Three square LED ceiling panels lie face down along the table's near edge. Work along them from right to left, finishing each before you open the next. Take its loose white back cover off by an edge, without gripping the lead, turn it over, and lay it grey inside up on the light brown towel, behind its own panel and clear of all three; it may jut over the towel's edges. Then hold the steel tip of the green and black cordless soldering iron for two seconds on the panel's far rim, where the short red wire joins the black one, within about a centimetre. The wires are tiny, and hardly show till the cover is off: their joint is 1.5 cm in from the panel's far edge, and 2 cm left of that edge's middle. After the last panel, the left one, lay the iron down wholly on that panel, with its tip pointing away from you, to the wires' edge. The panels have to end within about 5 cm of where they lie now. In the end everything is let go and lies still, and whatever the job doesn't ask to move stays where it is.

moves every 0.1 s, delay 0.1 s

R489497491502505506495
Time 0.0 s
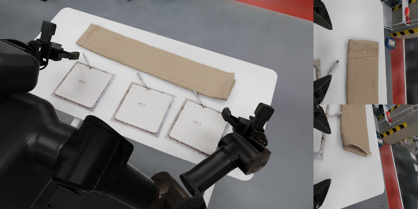C559 R584748392506553585593527477096e508697295 L403747476533565569589503455096e348708360

R479494481503511511495
R475494476504513512495
R476492476505512512500
R476492476504512512500
R476492476504513512500
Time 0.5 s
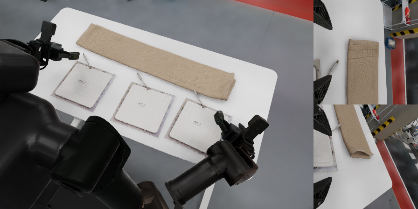C559 R573746383511550586580547463091e495704290 L403747476533565569589503455096e348708360

R476491477505513513500
R477492476504513513500e466508494
R478492476504513512500e467506495
R477495474504512511500
R476496475504513512500
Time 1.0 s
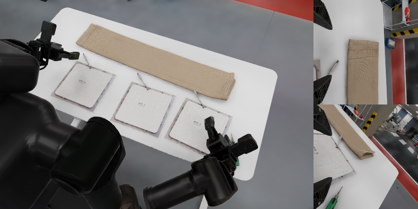C559 R560742372519547586557566452090e477708287 L403747476533565569589503455096e348708360

R477496475504513513500
R475501469503514514500
R472505467502514515500e470478432
R469510468502514516500e470472434
R468515470501512515500
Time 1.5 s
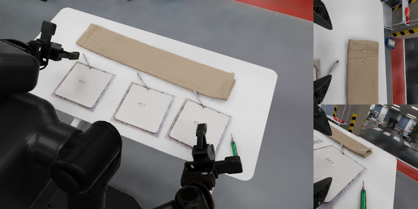C559 R549738361529544585528581448090e463703267 L403747476533565569589503455096e348708360

R469514475502511514500
R470514476503511514500e479466458
R472516478502510513500e484468464
R475516481501508511500
R480511486502506508500
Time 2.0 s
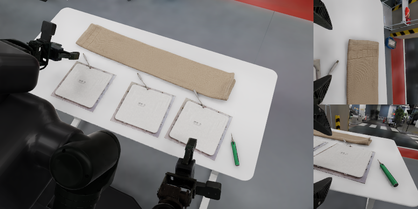C559 R537744349536547580497587450090e452689246 L403747476533565569589503455096e348708360

R489506493501504504500e499484485
R491505494500503504500e503486486
R489504494501503505500
R490505493501503504500
R493504495501503503500e504488489
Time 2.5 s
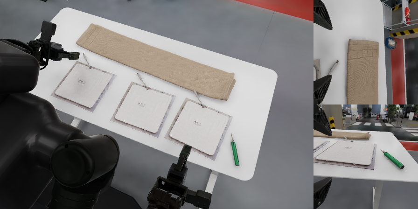C559 R531747344538549578485587453090e450682240 L403747476533565569589503455096e348708360

R494503496501503503500e510486486
R491504496500502503500
R492504496501502503500
R494503496501502503500e508489490
R497503497e511490490
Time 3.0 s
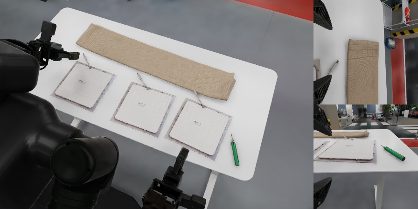C559 R529749342540549577479587456090e450678237 L403747476533565569589503455096e348708360

R496502499
hold
hold
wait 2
R502513506501501500500
R503527512502501499500
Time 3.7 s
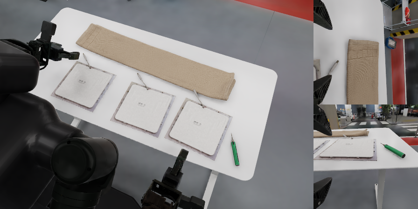C559 R528750342540550577477587456090e453677235 L403747476533565569589503455096e348708360

R503534515e523518509
R508527521502500500500e531517509
R511521527502499499500
R513517529
R516514530502501499500e526519518
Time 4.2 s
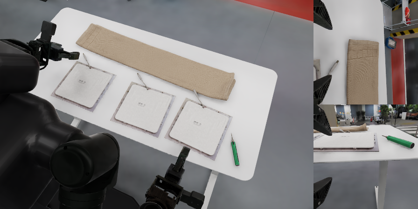C559 R532763351541546579478589459090e463686242 L403747476533565569589503455096e348708360

R518511532e529517519
R515509533502499499500
R512508525
R510508517
R503509507
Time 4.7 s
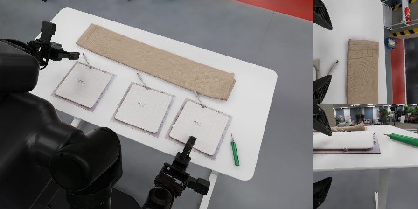C559 R540768365542544579479590462090e472694250 L403747476533565569589503455096e348708360

R499510500e509500501
R495512493e508496496
R493511490
R491509486
R490509482
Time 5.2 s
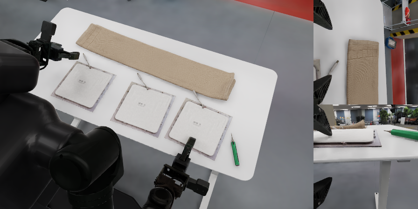C559 R539771364542542580480591463090e475694251 L403747476533565569589503455096e348708360

R489510480
R489510480
R488511480
R488511479e500490489
R487511478497500502500e501489488
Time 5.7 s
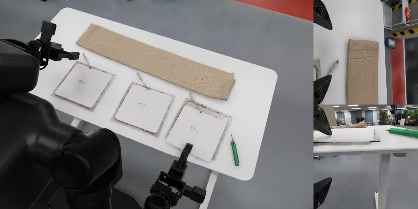C559 R536771358543541581481591464092e473691247 L403747476533565569589503455096e348708360

R487512478497500502500
R486512478497500501500
R487511479497500501500
R486511479497500502500
R487510479497500502500
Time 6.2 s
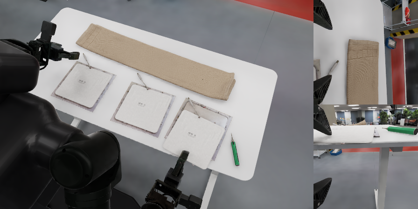C559 R532772350543541581481591464092e472687243 L403747476533565569589503455096e348708360

R487509479
R488509480
R491508485e503492494
R494498491e504490492
R496488494
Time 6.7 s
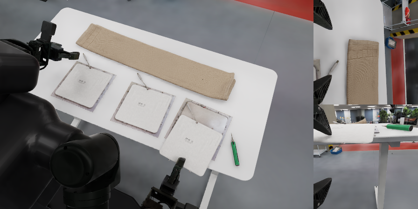C559 R528772344543543580480590462092e470683239 L403747476533565569589503455096e348708360

R498489497
R502495499
hold
hold
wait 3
R499489498507500496479
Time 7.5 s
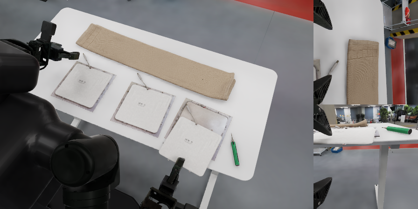C559 R527770343542544579479590461091e470680237 L403747476533565569589503455096e348708360

R498478496514500493479
R495484491515500493461
R496488491515500492471
R496493494514500492460
R496494497514500492470
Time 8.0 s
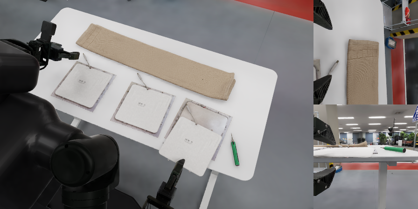C559 R527760340546516587493599486049e468681237 L403747476533565569589503455096e348708360

R497498500508500496460
R498502501502500500468e507502502
R499489504500500500480e507493494
R500478507
R505468515499499495500
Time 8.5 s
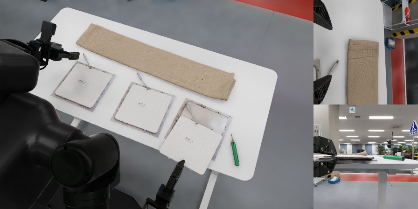C559 R526756341547506588498600495004e470683239 L403747476533565569589503455096e348708360

R512461522498499490500
R514457528497499489500
R514458529497499489497
R514457530498499488497
R514457530498499488497
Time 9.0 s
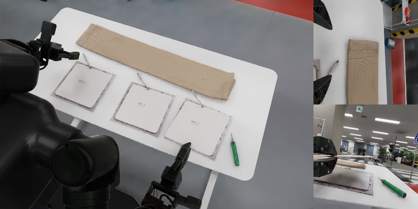C559 R533738352547504588514598488004e471680237 L403747476533565569589503455096e348708360

R514456530498499488497
R515455530497499488497
R509472519499500493497
R502487507501500497497
hold
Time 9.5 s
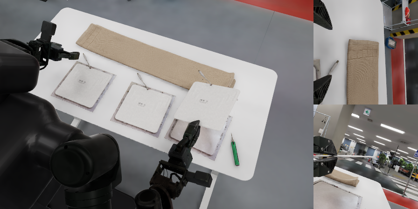C559 R539721364547500588530594484004e475681238 L403747476533565569589503455096e348708360

hold
hold
hold
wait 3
R500500500493500485497
R500500500485500470497
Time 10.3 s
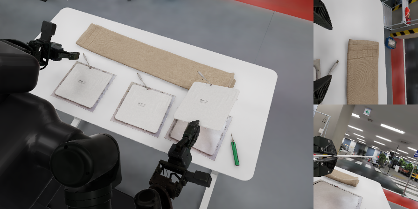C559 R538721364547500588535592482004e475681238 L403747476533565569589503455096e348708360

R501502500479500461498
R501502500476500456498
R502502500475500454498
R502502500475501454498e497504503
R504501499476501453498e496503502
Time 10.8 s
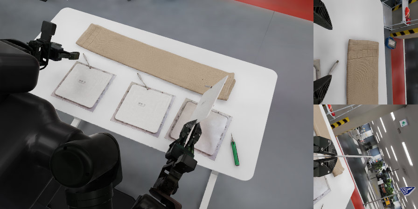C559 R537721365546500589585528456004e476682239 L403747476533565569589503455096e348708360

R506501497476501454498
R506501497476501455498
R504499498477501457498
R508503512483500471498
R513507526489499483498e510515515
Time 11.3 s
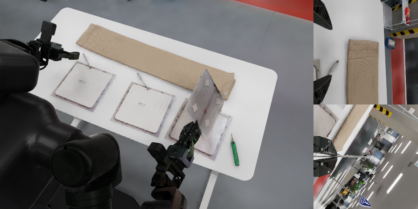C559 R538723365547502588572440463004e477683239 L403747476533565569589503455096e348708360

R514508533490498486498e514519521
R515510533490499487498
R514510533490498487498
R513510533490498487498
R513510533490498487498
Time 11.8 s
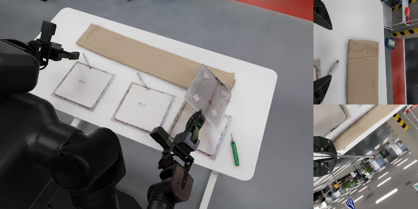C559 R544729380545508589554418481004e484690249 L403747476533565569589503455096e348708360

R513510533490498487498
R514510533490499487498
R514510534490499487498
R513510534490498487498
R514509533490498487498
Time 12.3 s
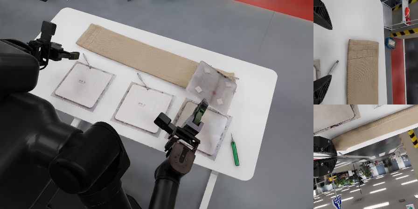C559 R550735397544515588533406500004e493696262 L403747476533565569589503455096e348708360

R514510533490498487498
R514510533490499487498
R513514529492499490498
R511517525494499493498
R509521517496500496498
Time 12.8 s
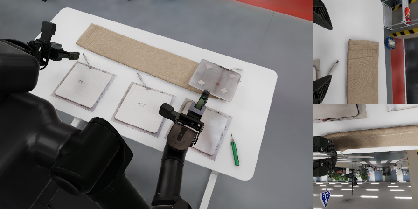C559 R556743412545521587513402517004e500699278 L403747476533565569589503455096e348708360

R507521513
R504521505493500504514
R502519500487500507510
R502511498486500507509
R501506499487500507500
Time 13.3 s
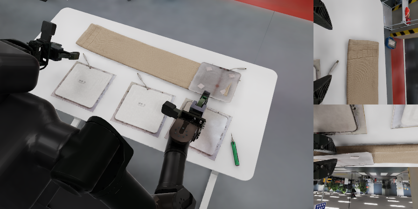C559 R557754415543537582517407532012e502699285 L403747476533565569589503455096e348708360

R497500491492501504500
R494496483
R493500481
R494491478497500501500
R492479476496500502500
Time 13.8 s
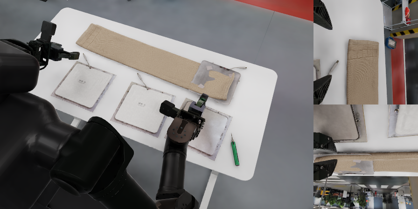C559 R554754409541548578523412542014e504698280 L403747476533565569589503455096e348708360

R497482485
R500494495
R502501498
R502500498
R502500498
R503500499
R502500499
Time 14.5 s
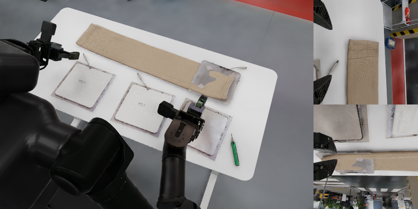C559 R552749404540550577524414544014e505695274 L403747476533565569589503455096e348708360

hold
hold
hold
hold
R506499490496506504524
R511496480492512508524
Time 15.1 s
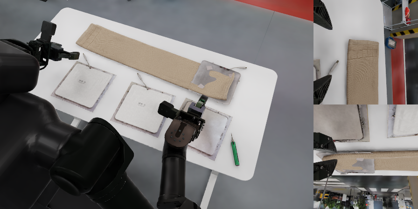C559 R553750403541552575526415545017e505695274 L403747476533565569589503455096e348708360

R510490479492513509518
R509490480492512509507
R511490480492512509500
R512489481492513509500
R512490481491513509500
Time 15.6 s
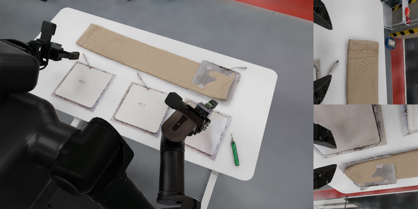C559 R559748390545572553551430550038e506695276 L403747476533565569589503455096e348708360

R512490482492513509500
R512492481492513509500
R512494480491512508500
R513495480491512508500
R513497480491513509500
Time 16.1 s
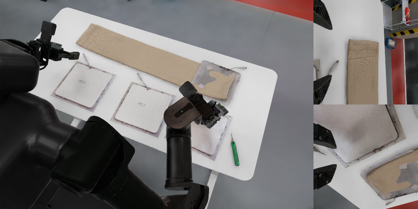C559 R564746377541587528574451546038e511693284 L403747476533565569589503455096e348708360

R514498480491513509500
R514499480491513508500
R515500479491513508500
R514501478490513509500
R515502478490513509500e519481518
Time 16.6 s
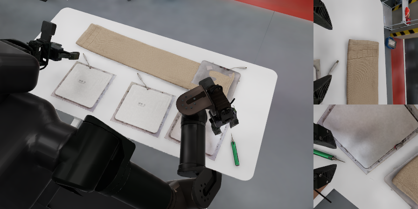C559 R570747365528596503591473532038e519688293 L403747476533565569589503455096e348708360

R515503478490513508500e519479518
R514502479491512507500
R510502483493510506500
R508502487494508506500
R505501493496504503500e509487508
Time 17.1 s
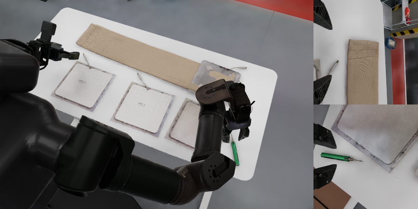C559 R575749354512598484598490515038e525681301 L403747476533565569589503455096e348708360

R503501496497503502500e509486506
R505499493496503502500
R505500493497504503500
R504501494497504503500
R502502495497503503500
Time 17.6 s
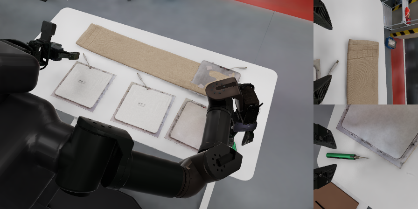C559 R578749350505597478600497508038e528676305 L403747476533565569589503455096e348708360

R501501495497503503500e506489507
R502501495498503502500e508487506
R506498497
R502499500
hold
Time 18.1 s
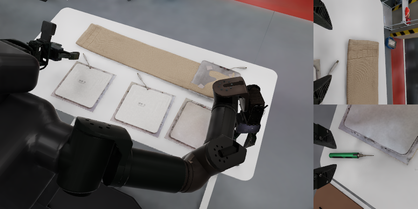C559 R579750348501597474600500503038e530673308 L403747476533565569589503455096e348708360

hold
R499508501
R498515502
R496517501
R497514501
R498511501e500498505
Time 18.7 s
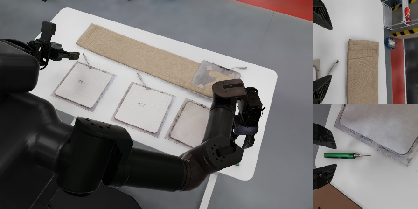C559 R578755349501597474600500503038e528675309 L403747476533565569589503455096e348708360

R498509501e502496505
R501505500499501500500
R501503500
R499505501
R500506501
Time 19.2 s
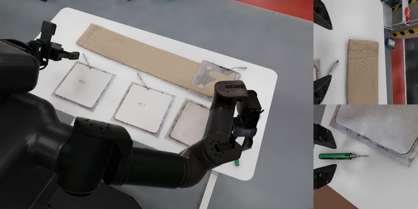C559 R578759349500597474600500502038e528675311 L403747476533565569589503455096e348708360

R499506501
R499504501
R499502501
Re502497498
hold
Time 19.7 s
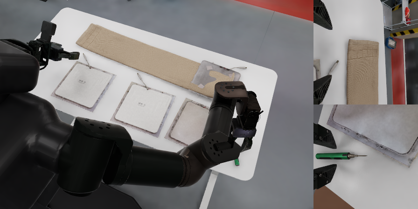C559 R578761349500597474600501502038e527675312 L403747476533565569589503455096e348708360

R501498500
hold
hold
hold
hold
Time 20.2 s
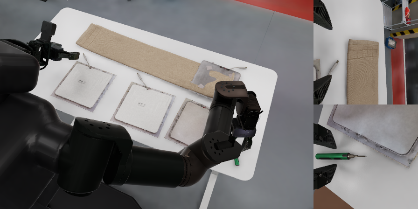C559 R578760349500597474600501502038e528675312 L403747476533565569589503455096e348708360

hold
R500500501500500500463
R500500500500500500463
R500500500500500500473
R500500500500500500486
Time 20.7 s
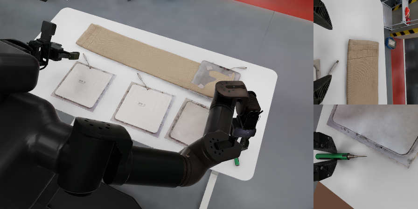C559 R578760349500597474600501502016e528674312 L403747476533565569589503455096e348708360

R500500500500500500485
R500500500500500500485
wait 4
R500491503499492498490
R499483506498484497490
R499480509498481496490
R499480509497481496490
R499483512497480496490
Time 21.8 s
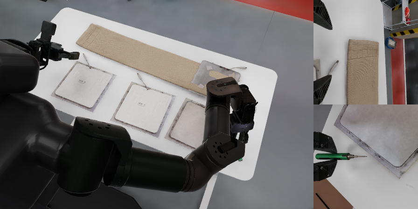C559 R578754352510596472597497522016e531672307 L403747476533565569589503455096e348708360

R499486516497480496490e508486495
R498490518498481496490e507487500
R499491520498481496490
R498494521497482497490
R498496523497482496490
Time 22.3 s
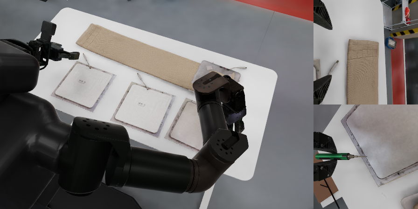C559 R577749360525593474584493554016e534667305 L403747476533565569589503455096e348708360

R497497525498481496490
R496498525498481496490
R497498524498482496490
R496498525498482497490
R497498525497481496490
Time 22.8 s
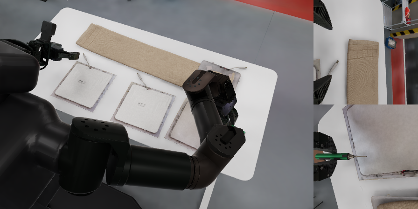C559 R576748371539590481561491579016e534667307 L403747476533565569589503455096e348708360

R497497526497481496490
R496498526498481496490e502494506
R497497526498481496490
R497497524497481496490
R498497525498481496490
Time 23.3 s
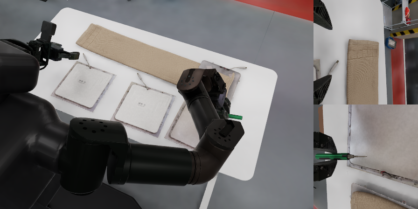C559 R574747384550586492530492595016e534665310 L403747476533565569589503455096e348708360

R497497525498481496490
R497497524497481496490
R498497525497482496490
R499497525498482496490
R498497525498481496490
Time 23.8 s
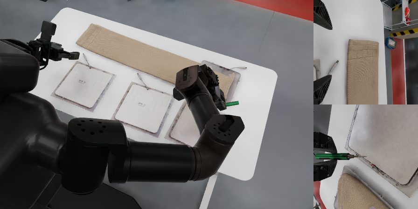C559 R572746396556583507495495600016e534663312 L403747476533565569589503455096e348708360

R498497523497482496490
R500497514498490497490
R501503509499494498490
R500510508499494498490
R500511507499495498490
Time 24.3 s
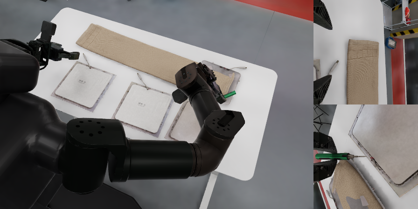C559 R572747405557580517473499596016e534662314 L403747476533565569589503455096e348708360

R499509506499496499490
R500507504499496499490
R500506504500497499490
R501506502
R500507501
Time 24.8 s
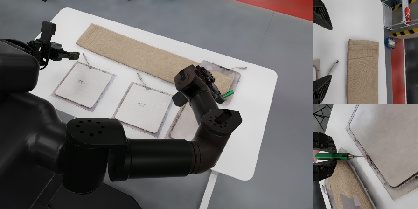C559 R571751407557580520467500594016e533663316 L403747476533565569589503455096e348708360

R501507500
R500505500
R500502500
hold
hold
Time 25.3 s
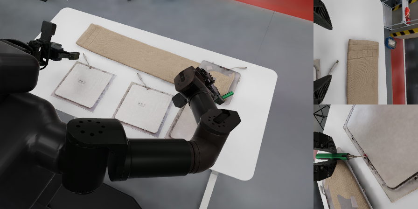C559 R572753408557580520467500594016e533664317 L403747476533565569589503455096e348708360

hold
hold
hold
hold
hold
hold
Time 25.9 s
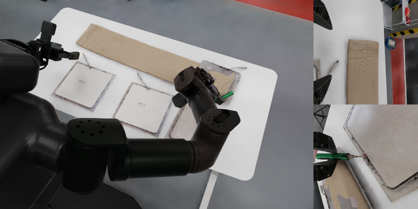C559 R572753408557580520467500594016e533664317 L403747476533565569589503455096e348708360

hold
hold
hold
hold
hold
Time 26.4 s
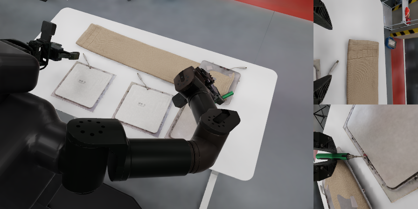C559 R572753408557580520467500594016e533664317 L403747476533565569589503455096e348708360

hold
hold
hold
hold
hold
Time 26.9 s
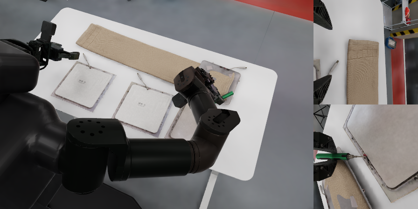C559 R571753408557580520467500594016e533664317 L403747476533565569589503455096e348708360

hold
hold
hold
hold
hold
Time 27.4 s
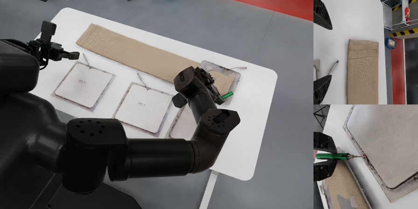C559 R571753408557580520467500594016e533664317 L403747476533565569589503455096e348708360

hold
R495494492501507503490
R489487485503515505490
R486485485505518506490
R484490485506517506490
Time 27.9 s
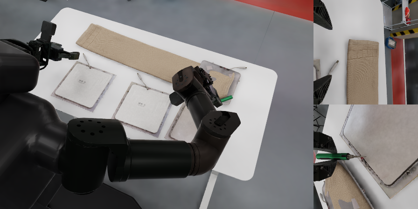C559 R568751402556582513480498598016e533664315 L403747476533565569589503455096e348708360

R484496482505517506490
R484499480505518507490
R483500481505518507490
R483500480505518506490
R483500481505518506490
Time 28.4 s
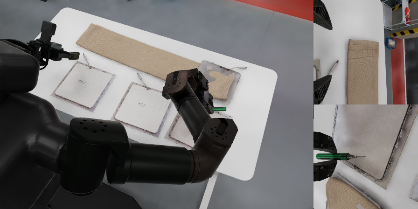C559 R559751391548588502514490599016e533667310 L403747476533565569589503455096e348708360

R483500480505518507490
R484501481505518506490
R485502482504517506490
R489501490503511504490
R493502494503509503490
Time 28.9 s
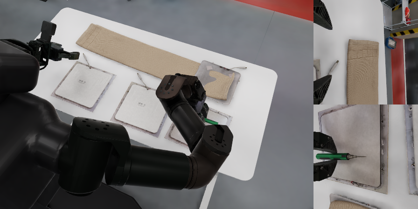C559 R550753381538592494544487589016e531671307 L403747476533565569589503455096e348708360

R494503494503510503490
R493504494503509503490
R494503496503507502490
R497501497502505502490
R499502500502503501490
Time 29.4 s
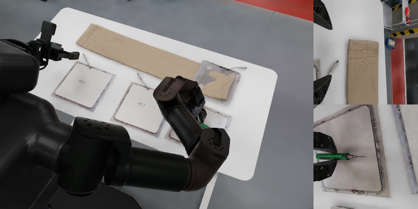C559 R547756377532594492556487582016e530673306 L403747476533565569589503455096e348708360

R501502502502503500490
R500504501
R501504501501502500490
R502502501
R502500502501502500515
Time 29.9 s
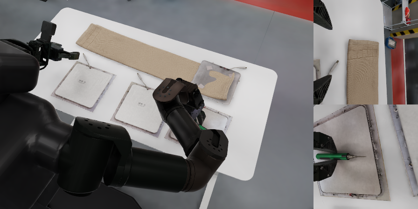C559 R546758376531595492559487580016e529674306 L403747476533565569589503455096e348708360

R501500501501501500515
R501500500501501500513
R500500499500501500506
hold
hold
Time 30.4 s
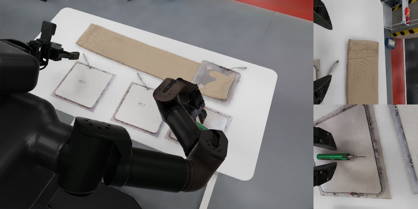C559 R546759376531595493560486579029e529674306 L403747476533565569589503455096e348708360

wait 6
R500484501505497499500
R499468501510495498500
R488469499513494497540
R474480497513494497540
R465488494511494498540
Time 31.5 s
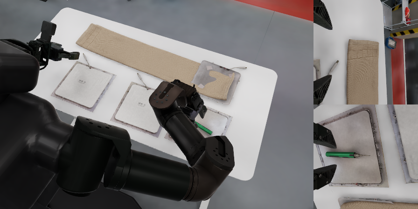C559 R543749376535594508555473580048e532671298 L403747476533565569589503455096e348708360

R465490494510494498533
R464492494510494498522
R463493493510494498512
R462494492510494499505e489515480
R462494492510494499500e485518478
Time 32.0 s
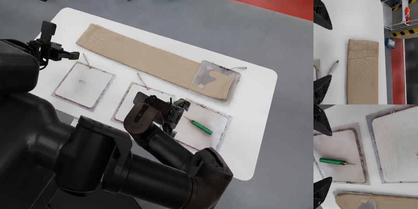C559 R526744374537588529545455577090e530673290 L403747476533565569589503455096e348708360

R462496491510494499500
R462497492510494499500
R461498491510494499500
R461499492510495499500e475521476
R461502491510495499500e470522470
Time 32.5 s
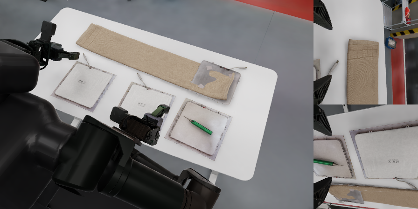C559 R508740371537578550535438571090e523681281 L403747476533565569589503455096e348708360

R462505490510495498500
R463504490509495498500
R463509491509494499500
R465512492510494498500e473506469
R467513491508495498500e470505467
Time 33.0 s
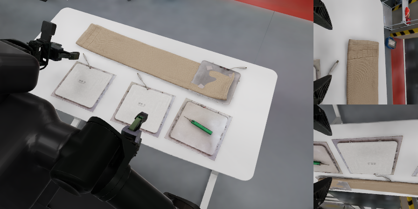C559 R489742369534564569525423559090e511688270 L403747476533565569589503455096e348708360

R480511490504498500500
R486507494504498500500
R486505498505498499500
R484507496504498499500e482501485
R487506497503498499500e483500484
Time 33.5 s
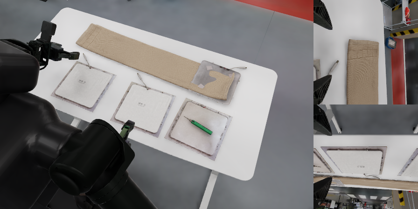C559 R479746366531556577520417552090e502690261 L403747476533565569589503455096e348708360

R493506496502499499500
R495503499503499499500
R495502500
R494502500502499499500
R493501500503499499500e491499492
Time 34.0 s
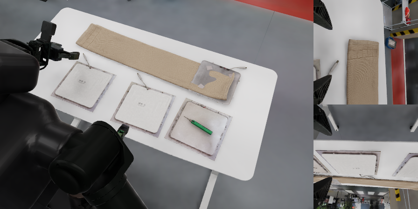C559 R474748365530553579518415549090e497690256 L403747476533565569589503455096e348708360

R493503499502499500500e491498491
R498501499
hold
R502498502
R502498502
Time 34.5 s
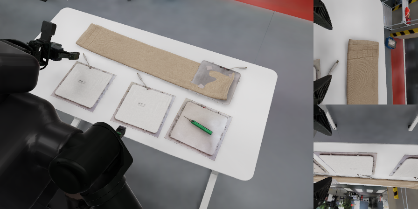C559 R472749364529551581518414548090e495690254 L403747476533565569589503455096e348708360

R502498502
hold
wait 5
R501514505501500499500
R502528511502500499500
R505533513
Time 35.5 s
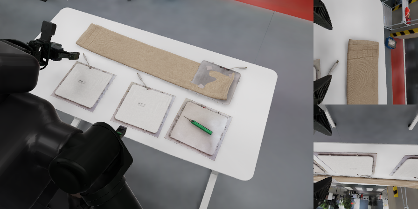C559 R472753366529550582517413547090e494691255 L403747476533565569589503455096e348708360

R509526520502500499500
R512521526503500499500
R514518528503500498500
R515514530
R515511533502500499500
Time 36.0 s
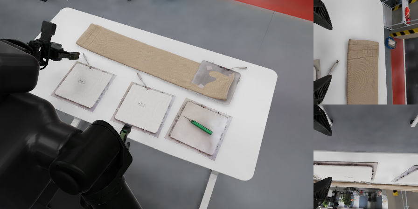C559 R476765377529546584516411544090e492696262 L403747476533565569589503455096e348708360

R516508535
R513508526
R509507518
R503510506
R500510499
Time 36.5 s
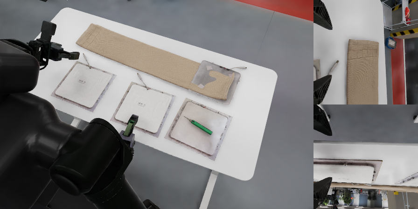C559 R482769389529545585515410542090e492700270 L403747476533565569589503455096e348708360

R497511492
R495511489
R493509485
R491509480
R491510478
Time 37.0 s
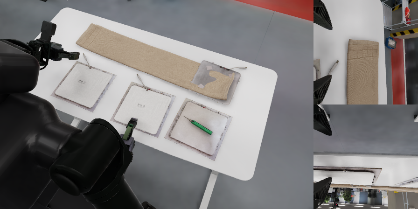C559 R481771386530543585515409540091e490700269 L403747476533565569589503455096e348708360

R490510477
R490511476
R489511475
R489512475
R489512474497500501500
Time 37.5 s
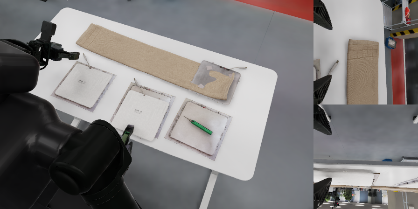C559 R477772379530541586514409539092e488699264 L403747476533565569589503455096e348708360

R489512474497500501500
R489511475497499501500
R490510476497500501500
R491509478497500501500
R492508483497500501500
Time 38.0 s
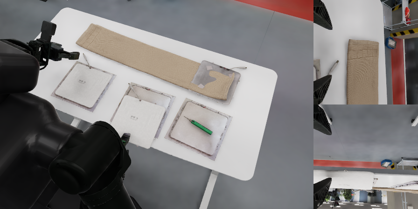C559 R474773370530541586514409539092e487696259 L403747476533565569589503455096e348708360

R495498489497500501500
R497488492
R498489497
R498496499
hold
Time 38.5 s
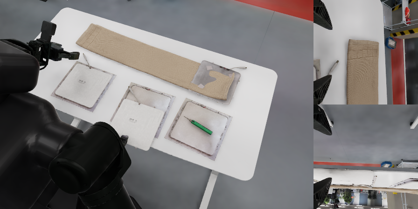C559 R472770366530544585515410541091e488695257 L403747476533565569589503455096e348708360

hold
hold
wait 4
R499489498507500497478
R499478496514500495478
R497483492516500495460
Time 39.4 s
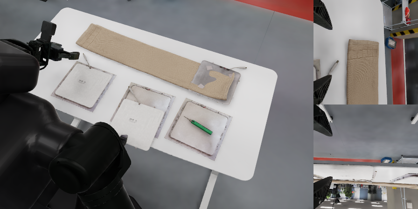C559 R472766366531536588512407534083e486694256 L403747476533565569589503455096e348708360

R498488492516500494470
R499493493515500494460
R500495496515501495470
R502499498508501497460
R502502500501500499468
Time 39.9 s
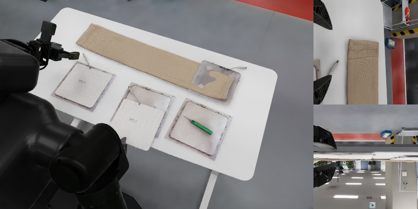C559 R471759363533507594503400506026e481695254 L403747476533565569589503455096e348708360

R503488504501500500481
R503476507
R506468516503501505500
R508462525505500509500
R511458530506500510498
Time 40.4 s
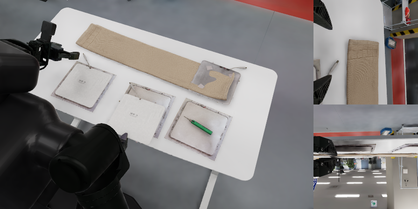C559 R472750368533506594507400504004e483694253 L403747476533565569589503455096e348708360

R513457532507501510498
R512457532507501511498
R513456533507501511498
R513456533508500510498
R512456533508500510498
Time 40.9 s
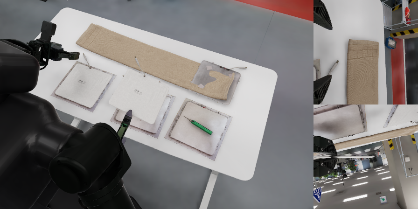C559 R477730383533503594526404494004e490693255 L403747476533565569589503455096e348708360

R509472520505501506498
R504487507503501501498
hold
hold
hold
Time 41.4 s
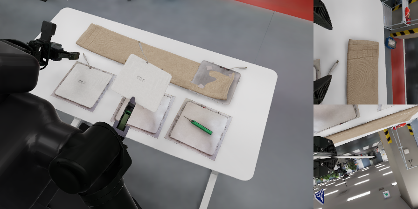C559 R480722389533501594533406489004e491693257 L403747476533565569589503455096e348708360

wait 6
R500500500505500516498
R500500500511500532498
R503497500515500543498
R505499499517500548498
R506500498517501548498
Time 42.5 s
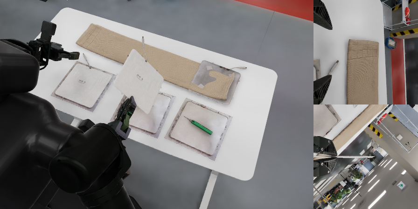C559 R478721390532500595574438475004e491692255 L403747476533565569589503455096e348708360

R505502498516501549498
R503502499517501550498
R503503499517501549498
R501503499517501548498
R500501499516500546498
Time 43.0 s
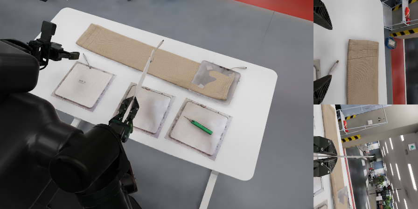C559 R480720390533500595590531469004e485694255 L403747476533565569589503455096e348708360

R505506512510502532498
R510509525505504519498e483515518
R513508532505504516498e482517523
R516510531504504516498
R513506523503503511498
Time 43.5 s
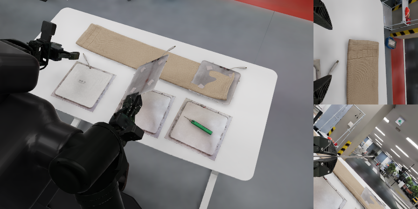C559 R484725399537504593561574473004e477700262 L403747476533565569589503455096e348708360

R512505524504503511498
R514510528504504514498
R512506523503503511498
R512505523503503511498
R514509527503504514498
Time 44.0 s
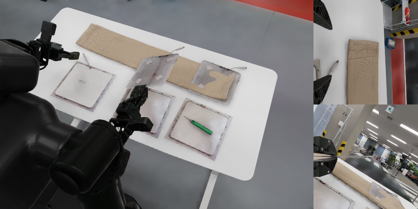C559 R491730411541508591542587474004e474705273 L403747476533565569589503455096e348708360

R515508532504504515498e501508532
R516507532504504515498e505507533
R515507532504504514498
R514507532504504515498
R515509531504504515498
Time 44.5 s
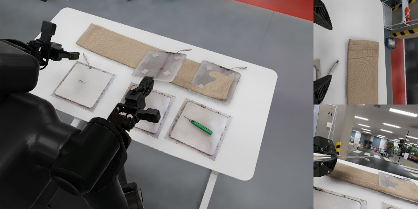C559 R498736426544515588514596476004e473709288 L403747476533565569589503455096e348708360

R517508531505505515498e506501534
R515513528503504513498e511499532
R512514526502502508498
R508519518500501504498
R507522512
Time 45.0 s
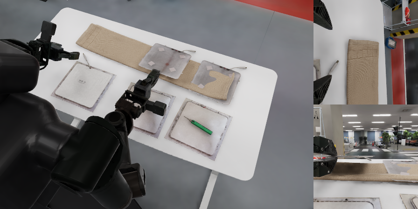C559 R504744440545521587491598481004e474709302 L403747476533565569589503455096e348708360

R504521505493500504514e515497513
R501519500487500507511e522496509
R499509501487499507508
R497507501487500507500
R495501490493500504500
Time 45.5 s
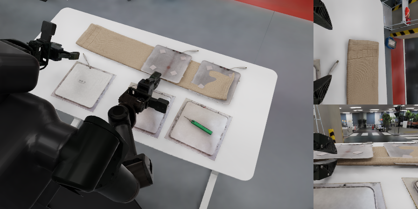C559 R505755441543542580481591463013e480708307 L403747476533565569589503455096e348708360

R491495484498500501500e511500487
R491501480e511500486
R488490481498499502500
R487481477496499503500
R492484486
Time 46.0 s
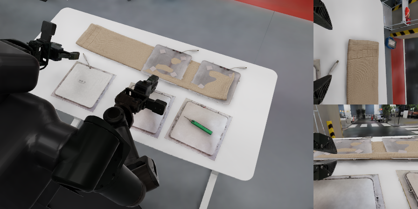C559 R502751433541549577477587457013e484707304 L403747476533565569589503455096e348708360

R496495496
R499502498
R500502498
R500502498
hold
hold
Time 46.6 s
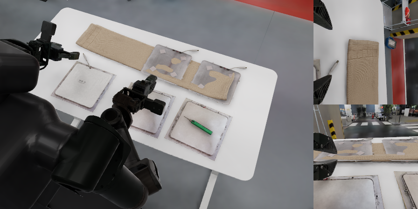C559 R500749430540550577477587456013e487707301 L403747476533565569589503455096e349708359

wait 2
R500500500491489482525 L500497486498495494494
R500500500482477465525 L500495472496491488494
R502500502479472458518 L499496465495489486495
R502499502478472457507 L496496466495489486500e509504461
R502498502478473458500 L498495466495489486500e506501461
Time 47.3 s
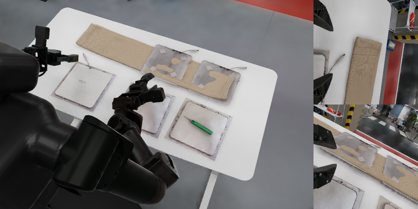C559 R499749430540551576533570437037e500701304 L404745466535563570593485466091e354710347

R503496503479473458500e533476511 L494496467495488487500
R502495504480472458500e529476512 L497495466495489486500
R503496502479473459500 L495496466495489486500
R513492492487476475500 L494498466495489487500
R521487484495480492500 L496500465494490488500
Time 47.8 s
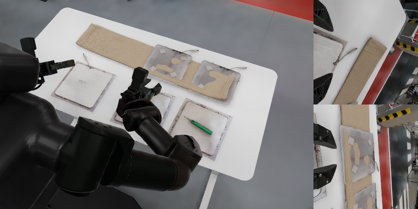C559 R499750429538551577590501456038e518687309 L404741450538559572590459487090e353708327

R530491474496483498500 L499500464494490487500e478482461
R526491474495482499500 L499500464494490487500e478479461
R528490474495482498500 L499503461494491487500
R528489475496482498500e518464468 L500502462494490487500
R529492475496483497500e513467470 L501504462494490486500e483471464
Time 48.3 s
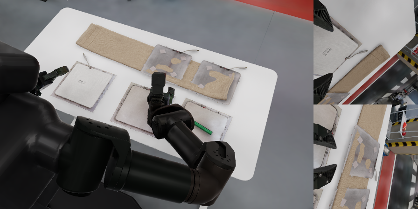C559 R510746417510557581599495491038e533668294 L403739433538556574578437507090e345699308

R530493475496483498500 L502504462494490486500e483470468
R529495475496483498500 L502507461493490486500
R533496475496484497500 L503507461494490486500
R531498474496483497500 L501510463494490486500e490471477
R532499474496483497500 L502514462493490485500e489473482
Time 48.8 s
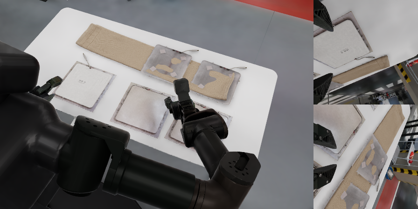C559 R521743403484563576597494525038e538654283 L403740417537552577555421527090e340685292

R522500485497491498500 L502511475495495492500
R522501486497491498500 L502512475495495492500
R520503480496484499500 L500511472496491488500e497483489
R532504476496483498500 L499518464494489486500e495480489
R532505476496483498500 L502517462493490486500
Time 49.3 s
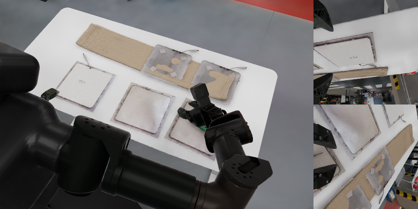C559 R531744392465568564585496552038e539650281 L402745403536549579532414539090e337676286

R529506478496485498500 L502511476495494493500
R524505483497488498500 L500505491e486500507
R520504487498490499500 Le478505514
R512503494499495499500 L503500499
R510503495499496499500 L503501499
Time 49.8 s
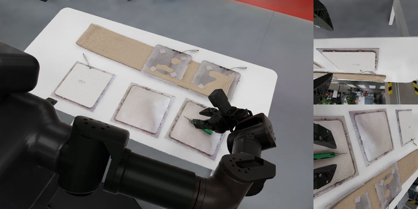C559 R541746381452572549570498571038e538654286 L402748396535550579521414546090e333673286

R508502493499494499500 Le485505512
R511502494499495499500 Le478506518
R509501495499496499500 L503499499
R508501497499497499500
R507501497499497500500 Le482505517
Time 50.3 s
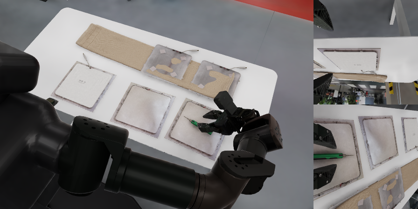C559 R545747378448574543564500577038e538656289 L403749396535550579521414546090e329674289

R506501497499496500500 Le478507521
R507501497500496499500 L502500499
R506500499
R504500500
Le489503512
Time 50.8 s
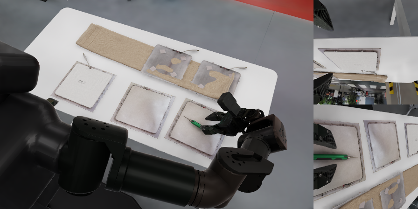C559 R547748375446574540559500581038e538658292 L403749395535550579521414546090e325675293

Le491503510
hold
hold
hold
R499508501
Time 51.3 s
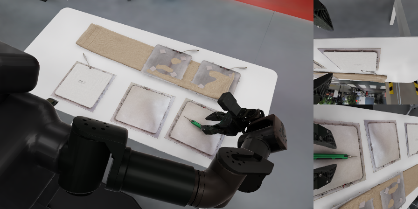C559 R547748376446574540559500581038e538658292 L403749395535550579521414546090e323676295

R499515502
R498518500
R498515499499501500500
R499512499
R499510499
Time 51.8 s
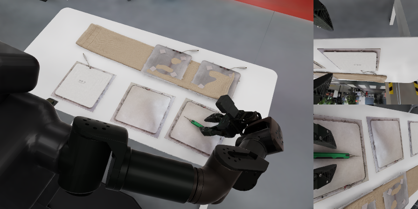C559 R547753377446574540559500580038e537662295 L403749395535550579521414546090e323676296

R499510498
R499507498
R499507498
R500508499
R499508499
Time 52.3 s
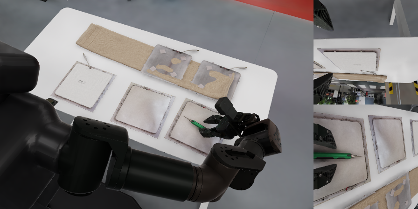C559 R547757377446574540560500580038e536664297 L403749395535550579521414546090e323676296

R499505498
R500502498
R500501498
R499501499
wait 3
R500501499500501500463
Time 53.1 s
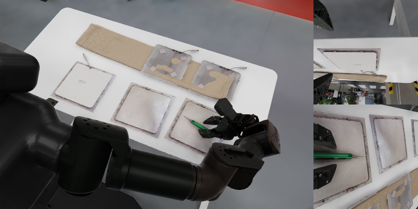C559 R546758377446574540560500580038e535665297 L403749395535550579521414546090e323676296

R500501499500501500463
R500500499500500500473
R500499501500500500485
R500499501500500500485
R500500501500500500485
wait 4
R493481505496505499490
R485462510493510498490
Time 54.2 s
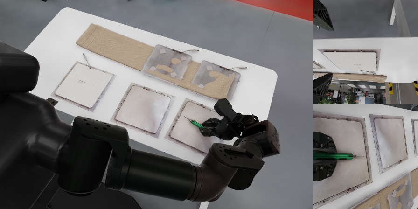C559 R546758376448575540562501579016e536664296 L403749395535550579521414546090e323676296

R474462516494509498490
R467479518495507498490
R465488519495507499490
R467491519495507499490
R468493520495507498490
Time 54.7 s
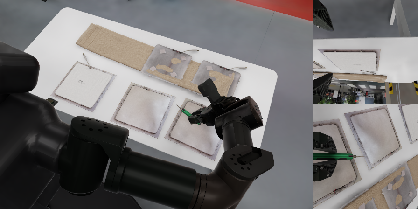C559 R534747384458582538575508566016e539652288 L403749395535550579521414546090e323676296

R466495521495507498490
R465495522496506499490
R466496522496506499490
R467496521495507499490
R466495522495507499490e494518527
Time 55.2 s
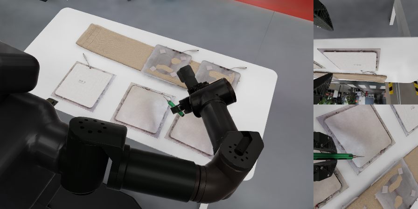C559 R519747393466587535584512553016e539654296 L403749395535550579521414546090e323676296

R466495522496506498490e491521529
R467496520496506499490
R479497512497504500490
R486503511499503500490
R490509509498504499490
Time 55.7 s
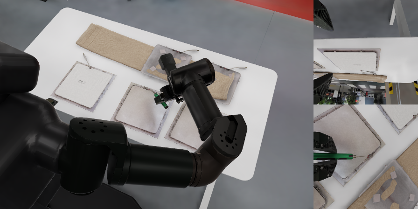C559 R505746402472591532589513543016e536662309 L403749395535550579521414546090e323676296

R485511507497503500490
R489508506
R492506505499502500490
R494506503
R494505503499502500490
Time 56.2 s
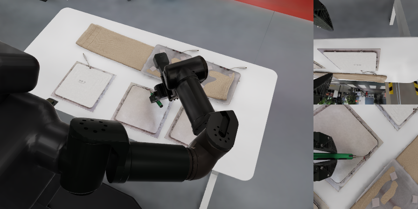C559 R500750405474592530591513539016e532666314 L403749395535550579521414546090e323676296

R497503502
R498504501
R501506500
R501508500
R500506499
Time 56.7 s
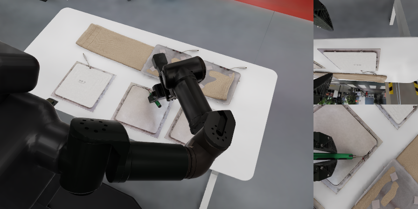C559 R499752406475592530592513537016e531668316 L403749395535550579521414546090e323676296

R499503499
R500502498
R500502498
R500502498
R500502498
R500502499
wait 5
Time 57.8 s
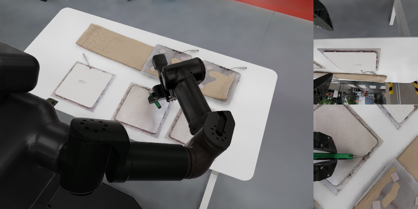C559 R499753406475592530592513537016e531668316 L403749395535550579521414546090e323676296

hold
hold
hold
hold
hold
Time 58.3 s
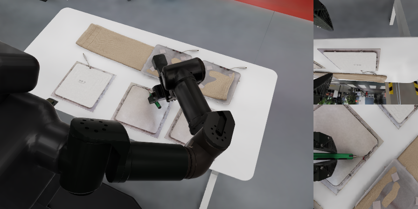C559 R499753406475592530592513537016e531668316 L403749395535550579521414546090e323676296

hold
hold
hold
hold
hold
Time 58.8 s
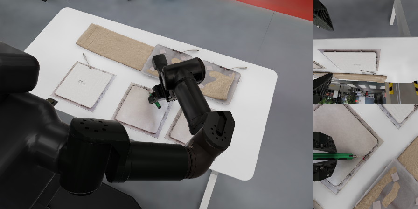C559 R499753406475592530592513537016e531668316 L403749395535550579521414546090e323676296

hold
hold
hold
hold
hold
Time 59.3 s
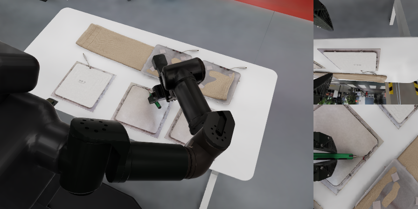C559 R499753406475592530592513537016e531668316 L403749395535550579521414546090e323676296

hold
hold
hold
hold
R498491496499504503490 L501513507501500499500
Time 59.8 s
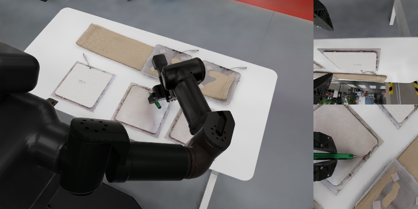C559 R499753406475592530592513537016e531668315 L403749395535550579521414546090e323677296

R497483493498508505490 L502527513
R497478495499509505490 L502532517502500500500
R497476496499510506490 L506525523503500499500e507526523
R496476495499510507490 L510520528503500499500e508528526
R498478496499510506490 L513515530504500499500
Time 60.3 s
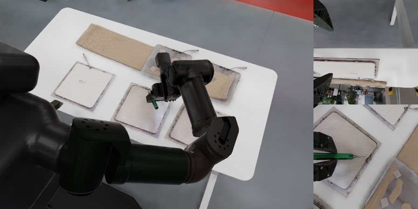C559 R497746401471591529595523523016e532668313 L404761403536548580519412544090e326686303

R500487499500506503490e506490495 L515512531
R501495502e506488498 L516510532502500499500
R503498502 L516507535503500499500e512522528
R499497502 L510505523e505515524
R499496503 L508503515
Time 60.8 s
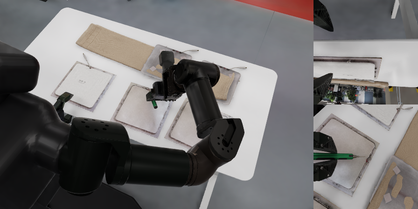C559 R497742400470590530595526516016e533666311 L411767418536544582518410541090e332697314

R499496503 L508506511
R500497503 L504509506
R500498502e504492501 L501510498
Re504491501 L497511492e495500505
L496509489e493499505
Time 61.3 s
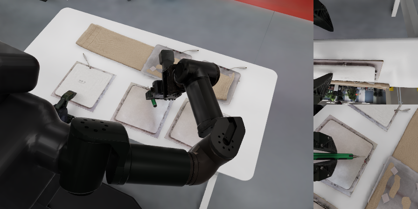C559 R497741401469590531595527516016e534665311 L412770421536543583518410540090e334700318

L495509485
L493510480
L491510477
L490510477497500501500
L490511477497500501500
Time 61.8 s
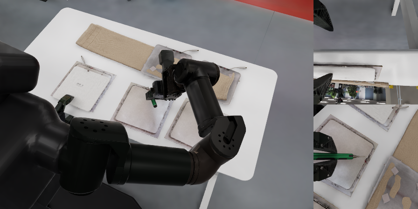C559 R496741401469590531595527516016e534664311 L410771416537541583517409538091e331698317

L490511477497500501500
Re503494501 L490512476497500501500e491493496
Re503493501 L489512476497500501500e491493497
R502500499 L490512476496500501500
L490512476496500501500
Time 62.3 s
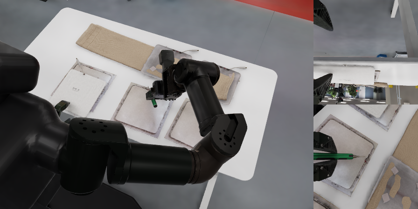C559 R497741401470590531595527516016e535662311 L407771409537541584517409537092e328695315

L490511476496500501500
L489510476497500501500
L489510476497500501500
L490509478497500501500
L492508483497499501500
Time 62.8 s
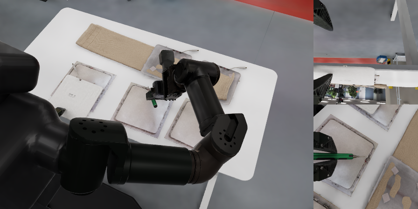C559 R497741401470590531595527516016e535662311 L403772401537541583517409538092e325691311

L495504489497499501500
L497500493
L498497495
L499494496
L500493498
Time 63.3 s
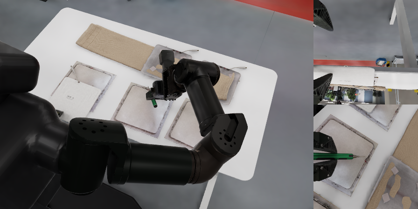C559 R497741401469590531595527516016e535662311 L402772398536544582517410540091e324689310

L500493498
L500495498
L500498498
hold
hold
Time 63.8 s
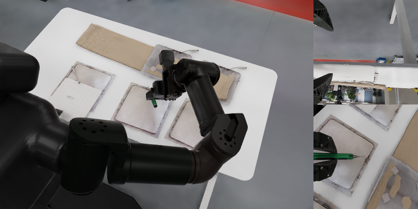C559 R497741401469590531595527516016e535662311 L402769397536544582517410540091e323688309

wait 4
L500489497507500497479
L499478494514500494479
L497484489515501493460
L496488489515500493470
L496492493515500494460
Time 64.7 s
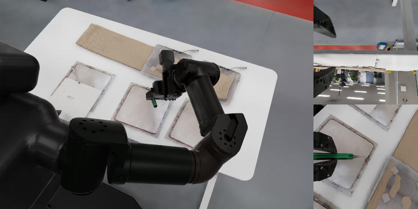C559 R497741401469590531595527516016e535662311 L401761395539523589509403521061e324687307

L498494496515500493470
L499497501509499496460
L500501503502499500468
L501487505501500500479e493498505
L502476508501500500495e487493504
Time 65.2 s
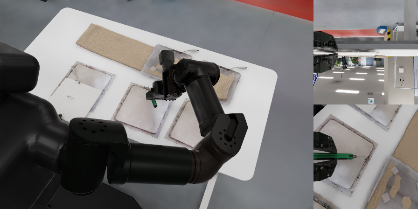C559 R497741401469590531595527516016e535662311 L401757393540506591503400505005e327690307

L507467515503500504500
L512461523506500508500
L513458529507500508500
L514458530507501508497
L514457531508501508498
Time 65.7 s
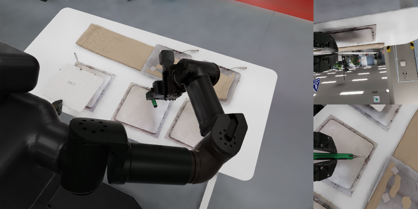C559 R497741401469590531595527516016e535662311 L405741403540505592515401499004e323689309

L514456532508500508498
L514457532507500509497
L514456531508500509497
L508472520506500504498e503505504
L503488508e503502498
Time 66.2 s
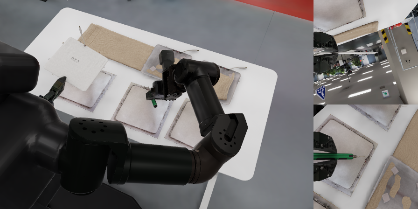C559 R497741401469590531595527516016e535662311 L411722417540501592531406487004e323691315

L499499502
L500499501
hold
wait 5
L500499500507500516498
L500499500514500531498
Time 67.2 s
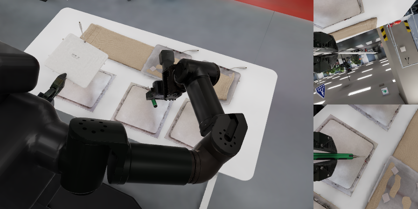C559 R497741401469590531595527516016e535662311 L412720418540500591536408484004e323692315

L498502501518499541498
L498504502520499547498
L495504502520499548498
L494503502521499548498
L495499502521499548498e492491495
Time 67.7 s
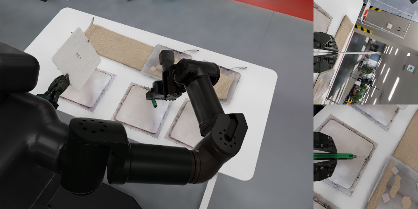C559 R497741401469590531595527516016e535662311 L413721418541500591588472460004e322691315

L496499502521499548498e493491494
L495498501521499546498
L497498501520499544498
L505502513512500529498
L513506524504502516498
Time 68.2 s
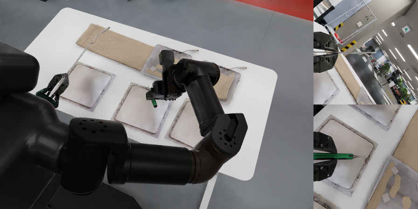C559 R497741401469590531595527516016e535662311 L412722420541501591572561467004e319689315

L515506532504502514498
L515507532505502513498
L516507531504502513498
L516508532504502514498
L517506532504502513498
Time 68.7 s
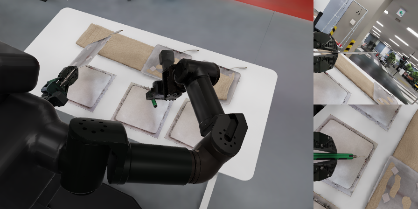C559 R497741401469590531595527516016e535662311 L419727435544507590551580469004e325697326

L517508531504502514498
L517507531505502514498
L517508531504502514498
L517508532504502514498
L517507532504502513498
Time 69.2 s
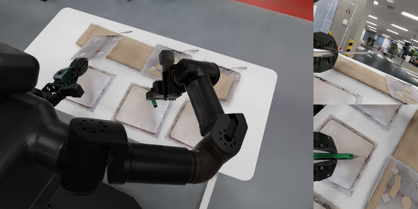C559 R497741401469590531595527516016e535662311 L426733451544513589527593473004e333704341

L517508532504502513498
L517508532504503514498
L516509531504503514498
L515509531504502514498
L514513527503501511498
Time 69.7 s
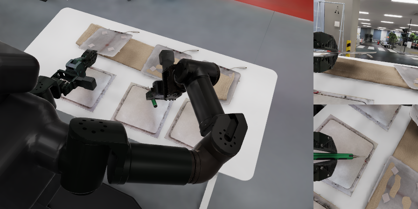C559 R497741401469590531595527516016e535662311 L434739467543519588501598478004e342706357

L513515523502501508498
L510520516500501505498e514499518
L508521511
L505520504494501503514
L502520499487501506511
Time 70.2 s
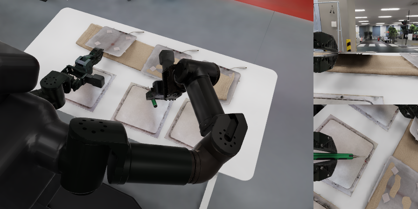C559 R497741401469590531595527516016e535662311 L438748476542524588490597478004e350706366

L500512498486501507509
L500506499487500506500
L497501490492500504500
L494497482497501501500
L493501479
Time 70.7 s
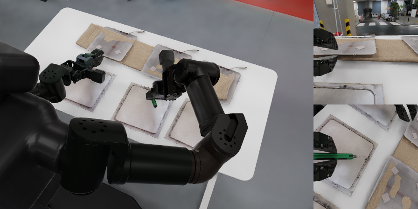C559 R497741401469590531595527516016e535662311 L437753473538546580480589459014e348704370

L490493478497500502500
L489482475496500502500
L496484484
L499497492
L500503497
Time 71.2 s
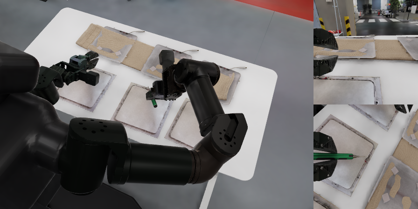C559 R497741401469590531595527516016e535662311 L433748465538549579479587456014e341704367

L500503497
L500503498
L500503498
L500502498
L500501499
L499501499
L499500500
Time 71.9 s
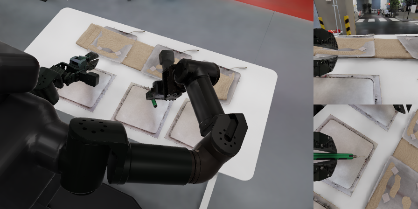C559 R497741401469590531595527516016e535662311 L433749464538550578479587455014e341704366

hold
hold
hold
R486501507500501501490 L491497500499501500540
R473502513500502501490 L482495500499502501540
R464503515500502503490 L476494501500502501537
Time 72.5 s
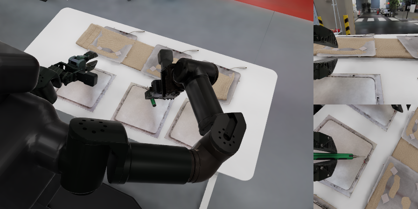C559 R494741403470590532595527515016e534663312 L431748464539550577478586455032e338702366

R465504514499503503490 L473494500499502501520
R466504514499503502490 L468492501499502501509
R465504515499503502490 L466491501499502501500
R465504515499503502490 L466491500499503501500
R465504514499503503490 L466491500499503501500
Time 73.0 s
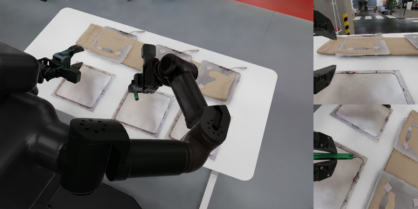C559 R477742411469589533595530509016e528669321 L416745464541552575475585454059e323694366

R465503513500503503490 L465490501500502501500
R466504514500503502490 L465491501500502501500
R464504514499503502490 L465492500499503501500
R464504514499503503490e478516517 L464491501499503502500
R465504513499502503490e477516515 L464491501499503502500
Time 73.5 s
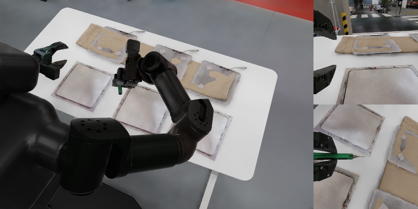C559 R460743419468588535594533503016e520675330 L399740464544554571472584453059e307679365

R466503514499503502490 L465491500499503501500
R466502516500503502490 L465492500499502501500
R464503515500503503490 L464492500499502502500
R466505514499503502490 L464492500499503502500e485468492
R466504513499503502490 L463493501499503502500e488479484
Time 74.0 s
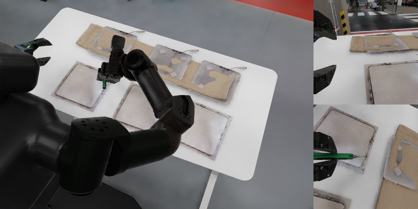C559 R443744427466587536593537498016e509681337 L382735464547556568469583453059e297662364

R466503514499503502490 L475497501
R468504513499503502490 L488500502
R472504511
R479504508500502501490
R487508506
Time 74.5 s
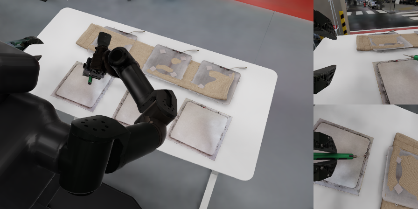C559 R428745433465586537591540493016e498683344 L374734464548557567467582453059e294657361

R492513503
R494514501
R494511501e499496505
R495509501e501495505
R499508501
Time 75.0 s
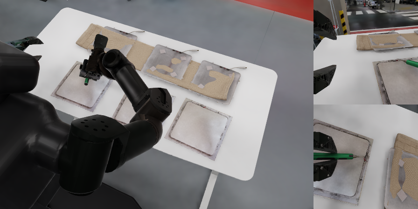C559 R423750435465586537591541492016e495683346 L374734464548557567467582453059e294657361

R500508500
R499508500
R499508500
R499506499
R499503499e502497501
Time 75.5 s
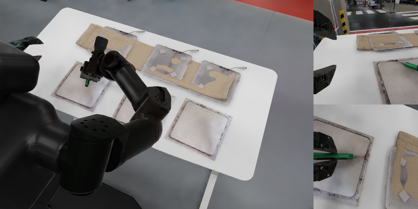C559 R423753436465586537591540492016e495683347 L374734464548557567467582453059e294657361

R499503499e502497501
R501502498
R501502498
R501502499
R500502499
R500502499
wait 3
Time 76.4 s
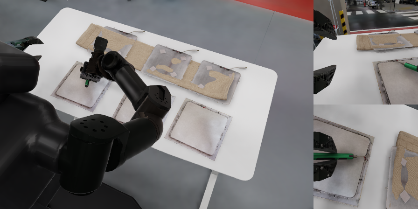C559 R423754435465586537591540492016e495682347 L374734464548557567467582453059e294657361

hold
hold
hold
hold
hold
hold
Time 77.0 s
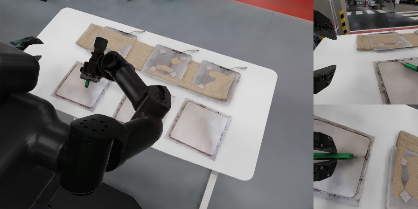C559 R423754435465586537591540492016e495682347 L374734464548557567467582453059e294657361

hold
hold
hold
hold
hold
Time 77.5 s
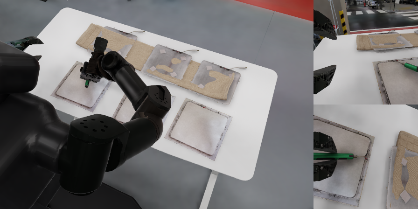C559 R423754435465586537591540492016e495682347 L374734464548557567467582453059e294657361

hold
hold
hold
hold
hold
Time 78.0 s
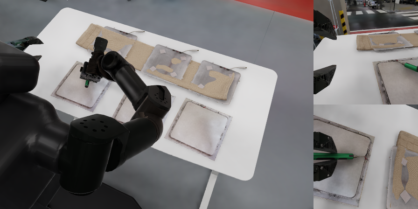C559 R423754435465586537591540492016e495682347 L374734464548557567467582453059e294657361

hold
hold
hold
hold
hold
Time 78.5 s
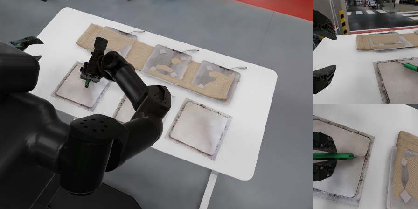C559 R423754435465586537591540492016e495682347 L374734464548557567467582453059e294657361

hold
hold
R500493497503507496490
R500486495506513492490
R492486489507512493490
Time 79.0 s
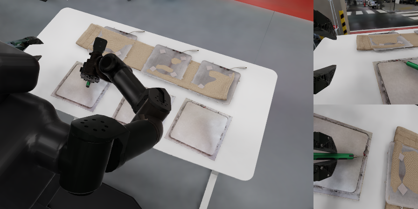C559 R425753435474587542593535486016e494685345 L374734464548557567467582453059e294657361

R493491487507512493490
R494499483507512492490
R492503482507512492490
R490502487504507496490e492507495
R492504492503505497490e492504499
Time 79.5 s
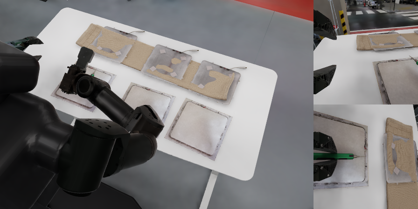C559 R424752428498583555592523469016e489694336 L374734464548557567467582453059e294657361

R500504498505507494490
R496507495504507495490
R496506495502505497490
R498505498501503499490
R499505501
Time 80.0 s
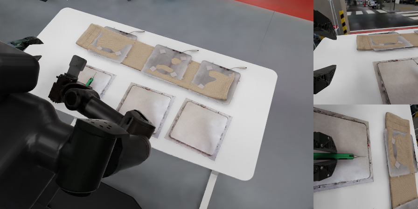C559 R423755426510580559590518460016e484697334 L374734464548557567467582453059e294657361

R500506501
R500505501501501500490
R500502501
Re502497504
R499498502e502497505
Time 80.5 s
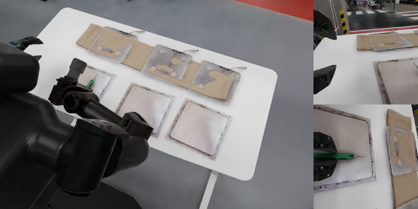C559 R423758426512580560590518459016e483698334 L374734464548557567467582453059e294657361

R501498503
R501498502
R501498502
R501498502
R500498502
hold
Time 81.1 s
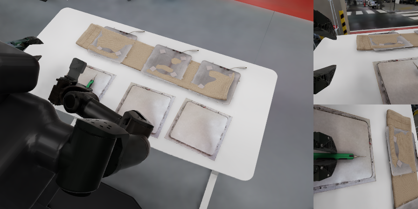C559 R423757426512579560590518459016e483697334 L374734464548557567467582453059e294657361

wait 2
R500500500500500500514
R500500500500500500513
R500500500500500500511
R500500500500500500505
hold
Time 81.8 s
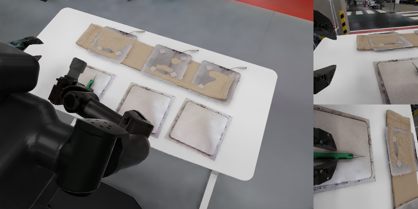C559 R423757426512579560590518459027e483697335 L374734464548557567467582453059e294657361

hold
hold
hold
R501486496501500500533
R502473492501500501533
R509462486503499507524
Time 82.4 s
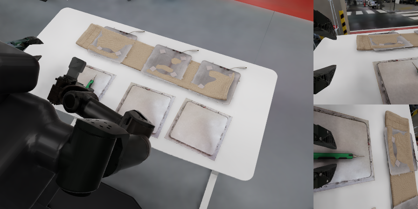C559 R423754425511579560589518459044e486697333 L374734464548557567467582453059e294657361

R516458482506500512509
R522457479507501514500
R520457476506500514500
R514474485504500508500
R506493495e505501488
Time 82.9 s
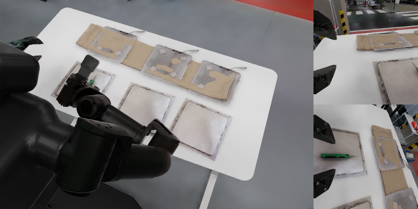C559 R430733416496573568584540462060e502695322 L374734464548557567467582453059e294657361

R500502498
hold
hold
hold
hold
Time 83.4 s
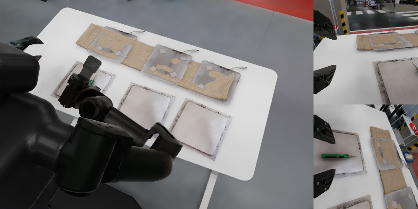C559 R431732415495573568583541463060e503696320 L374734464548557567467582453059e294657361

hold
hold
hold
hold
hold
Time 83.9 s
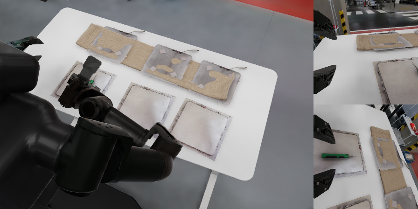C559 R431732415495573568583541463060e503696320 L374734464548557567467582453059e294657361

hold
hold
hold
hold
hold
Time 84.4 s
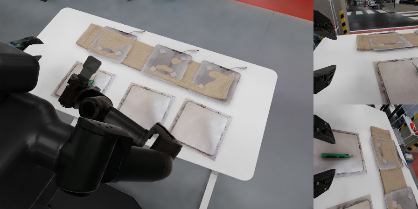C559 R431732415495573568583541463060e503696320 L374734464548557567467582453059e294657361

done
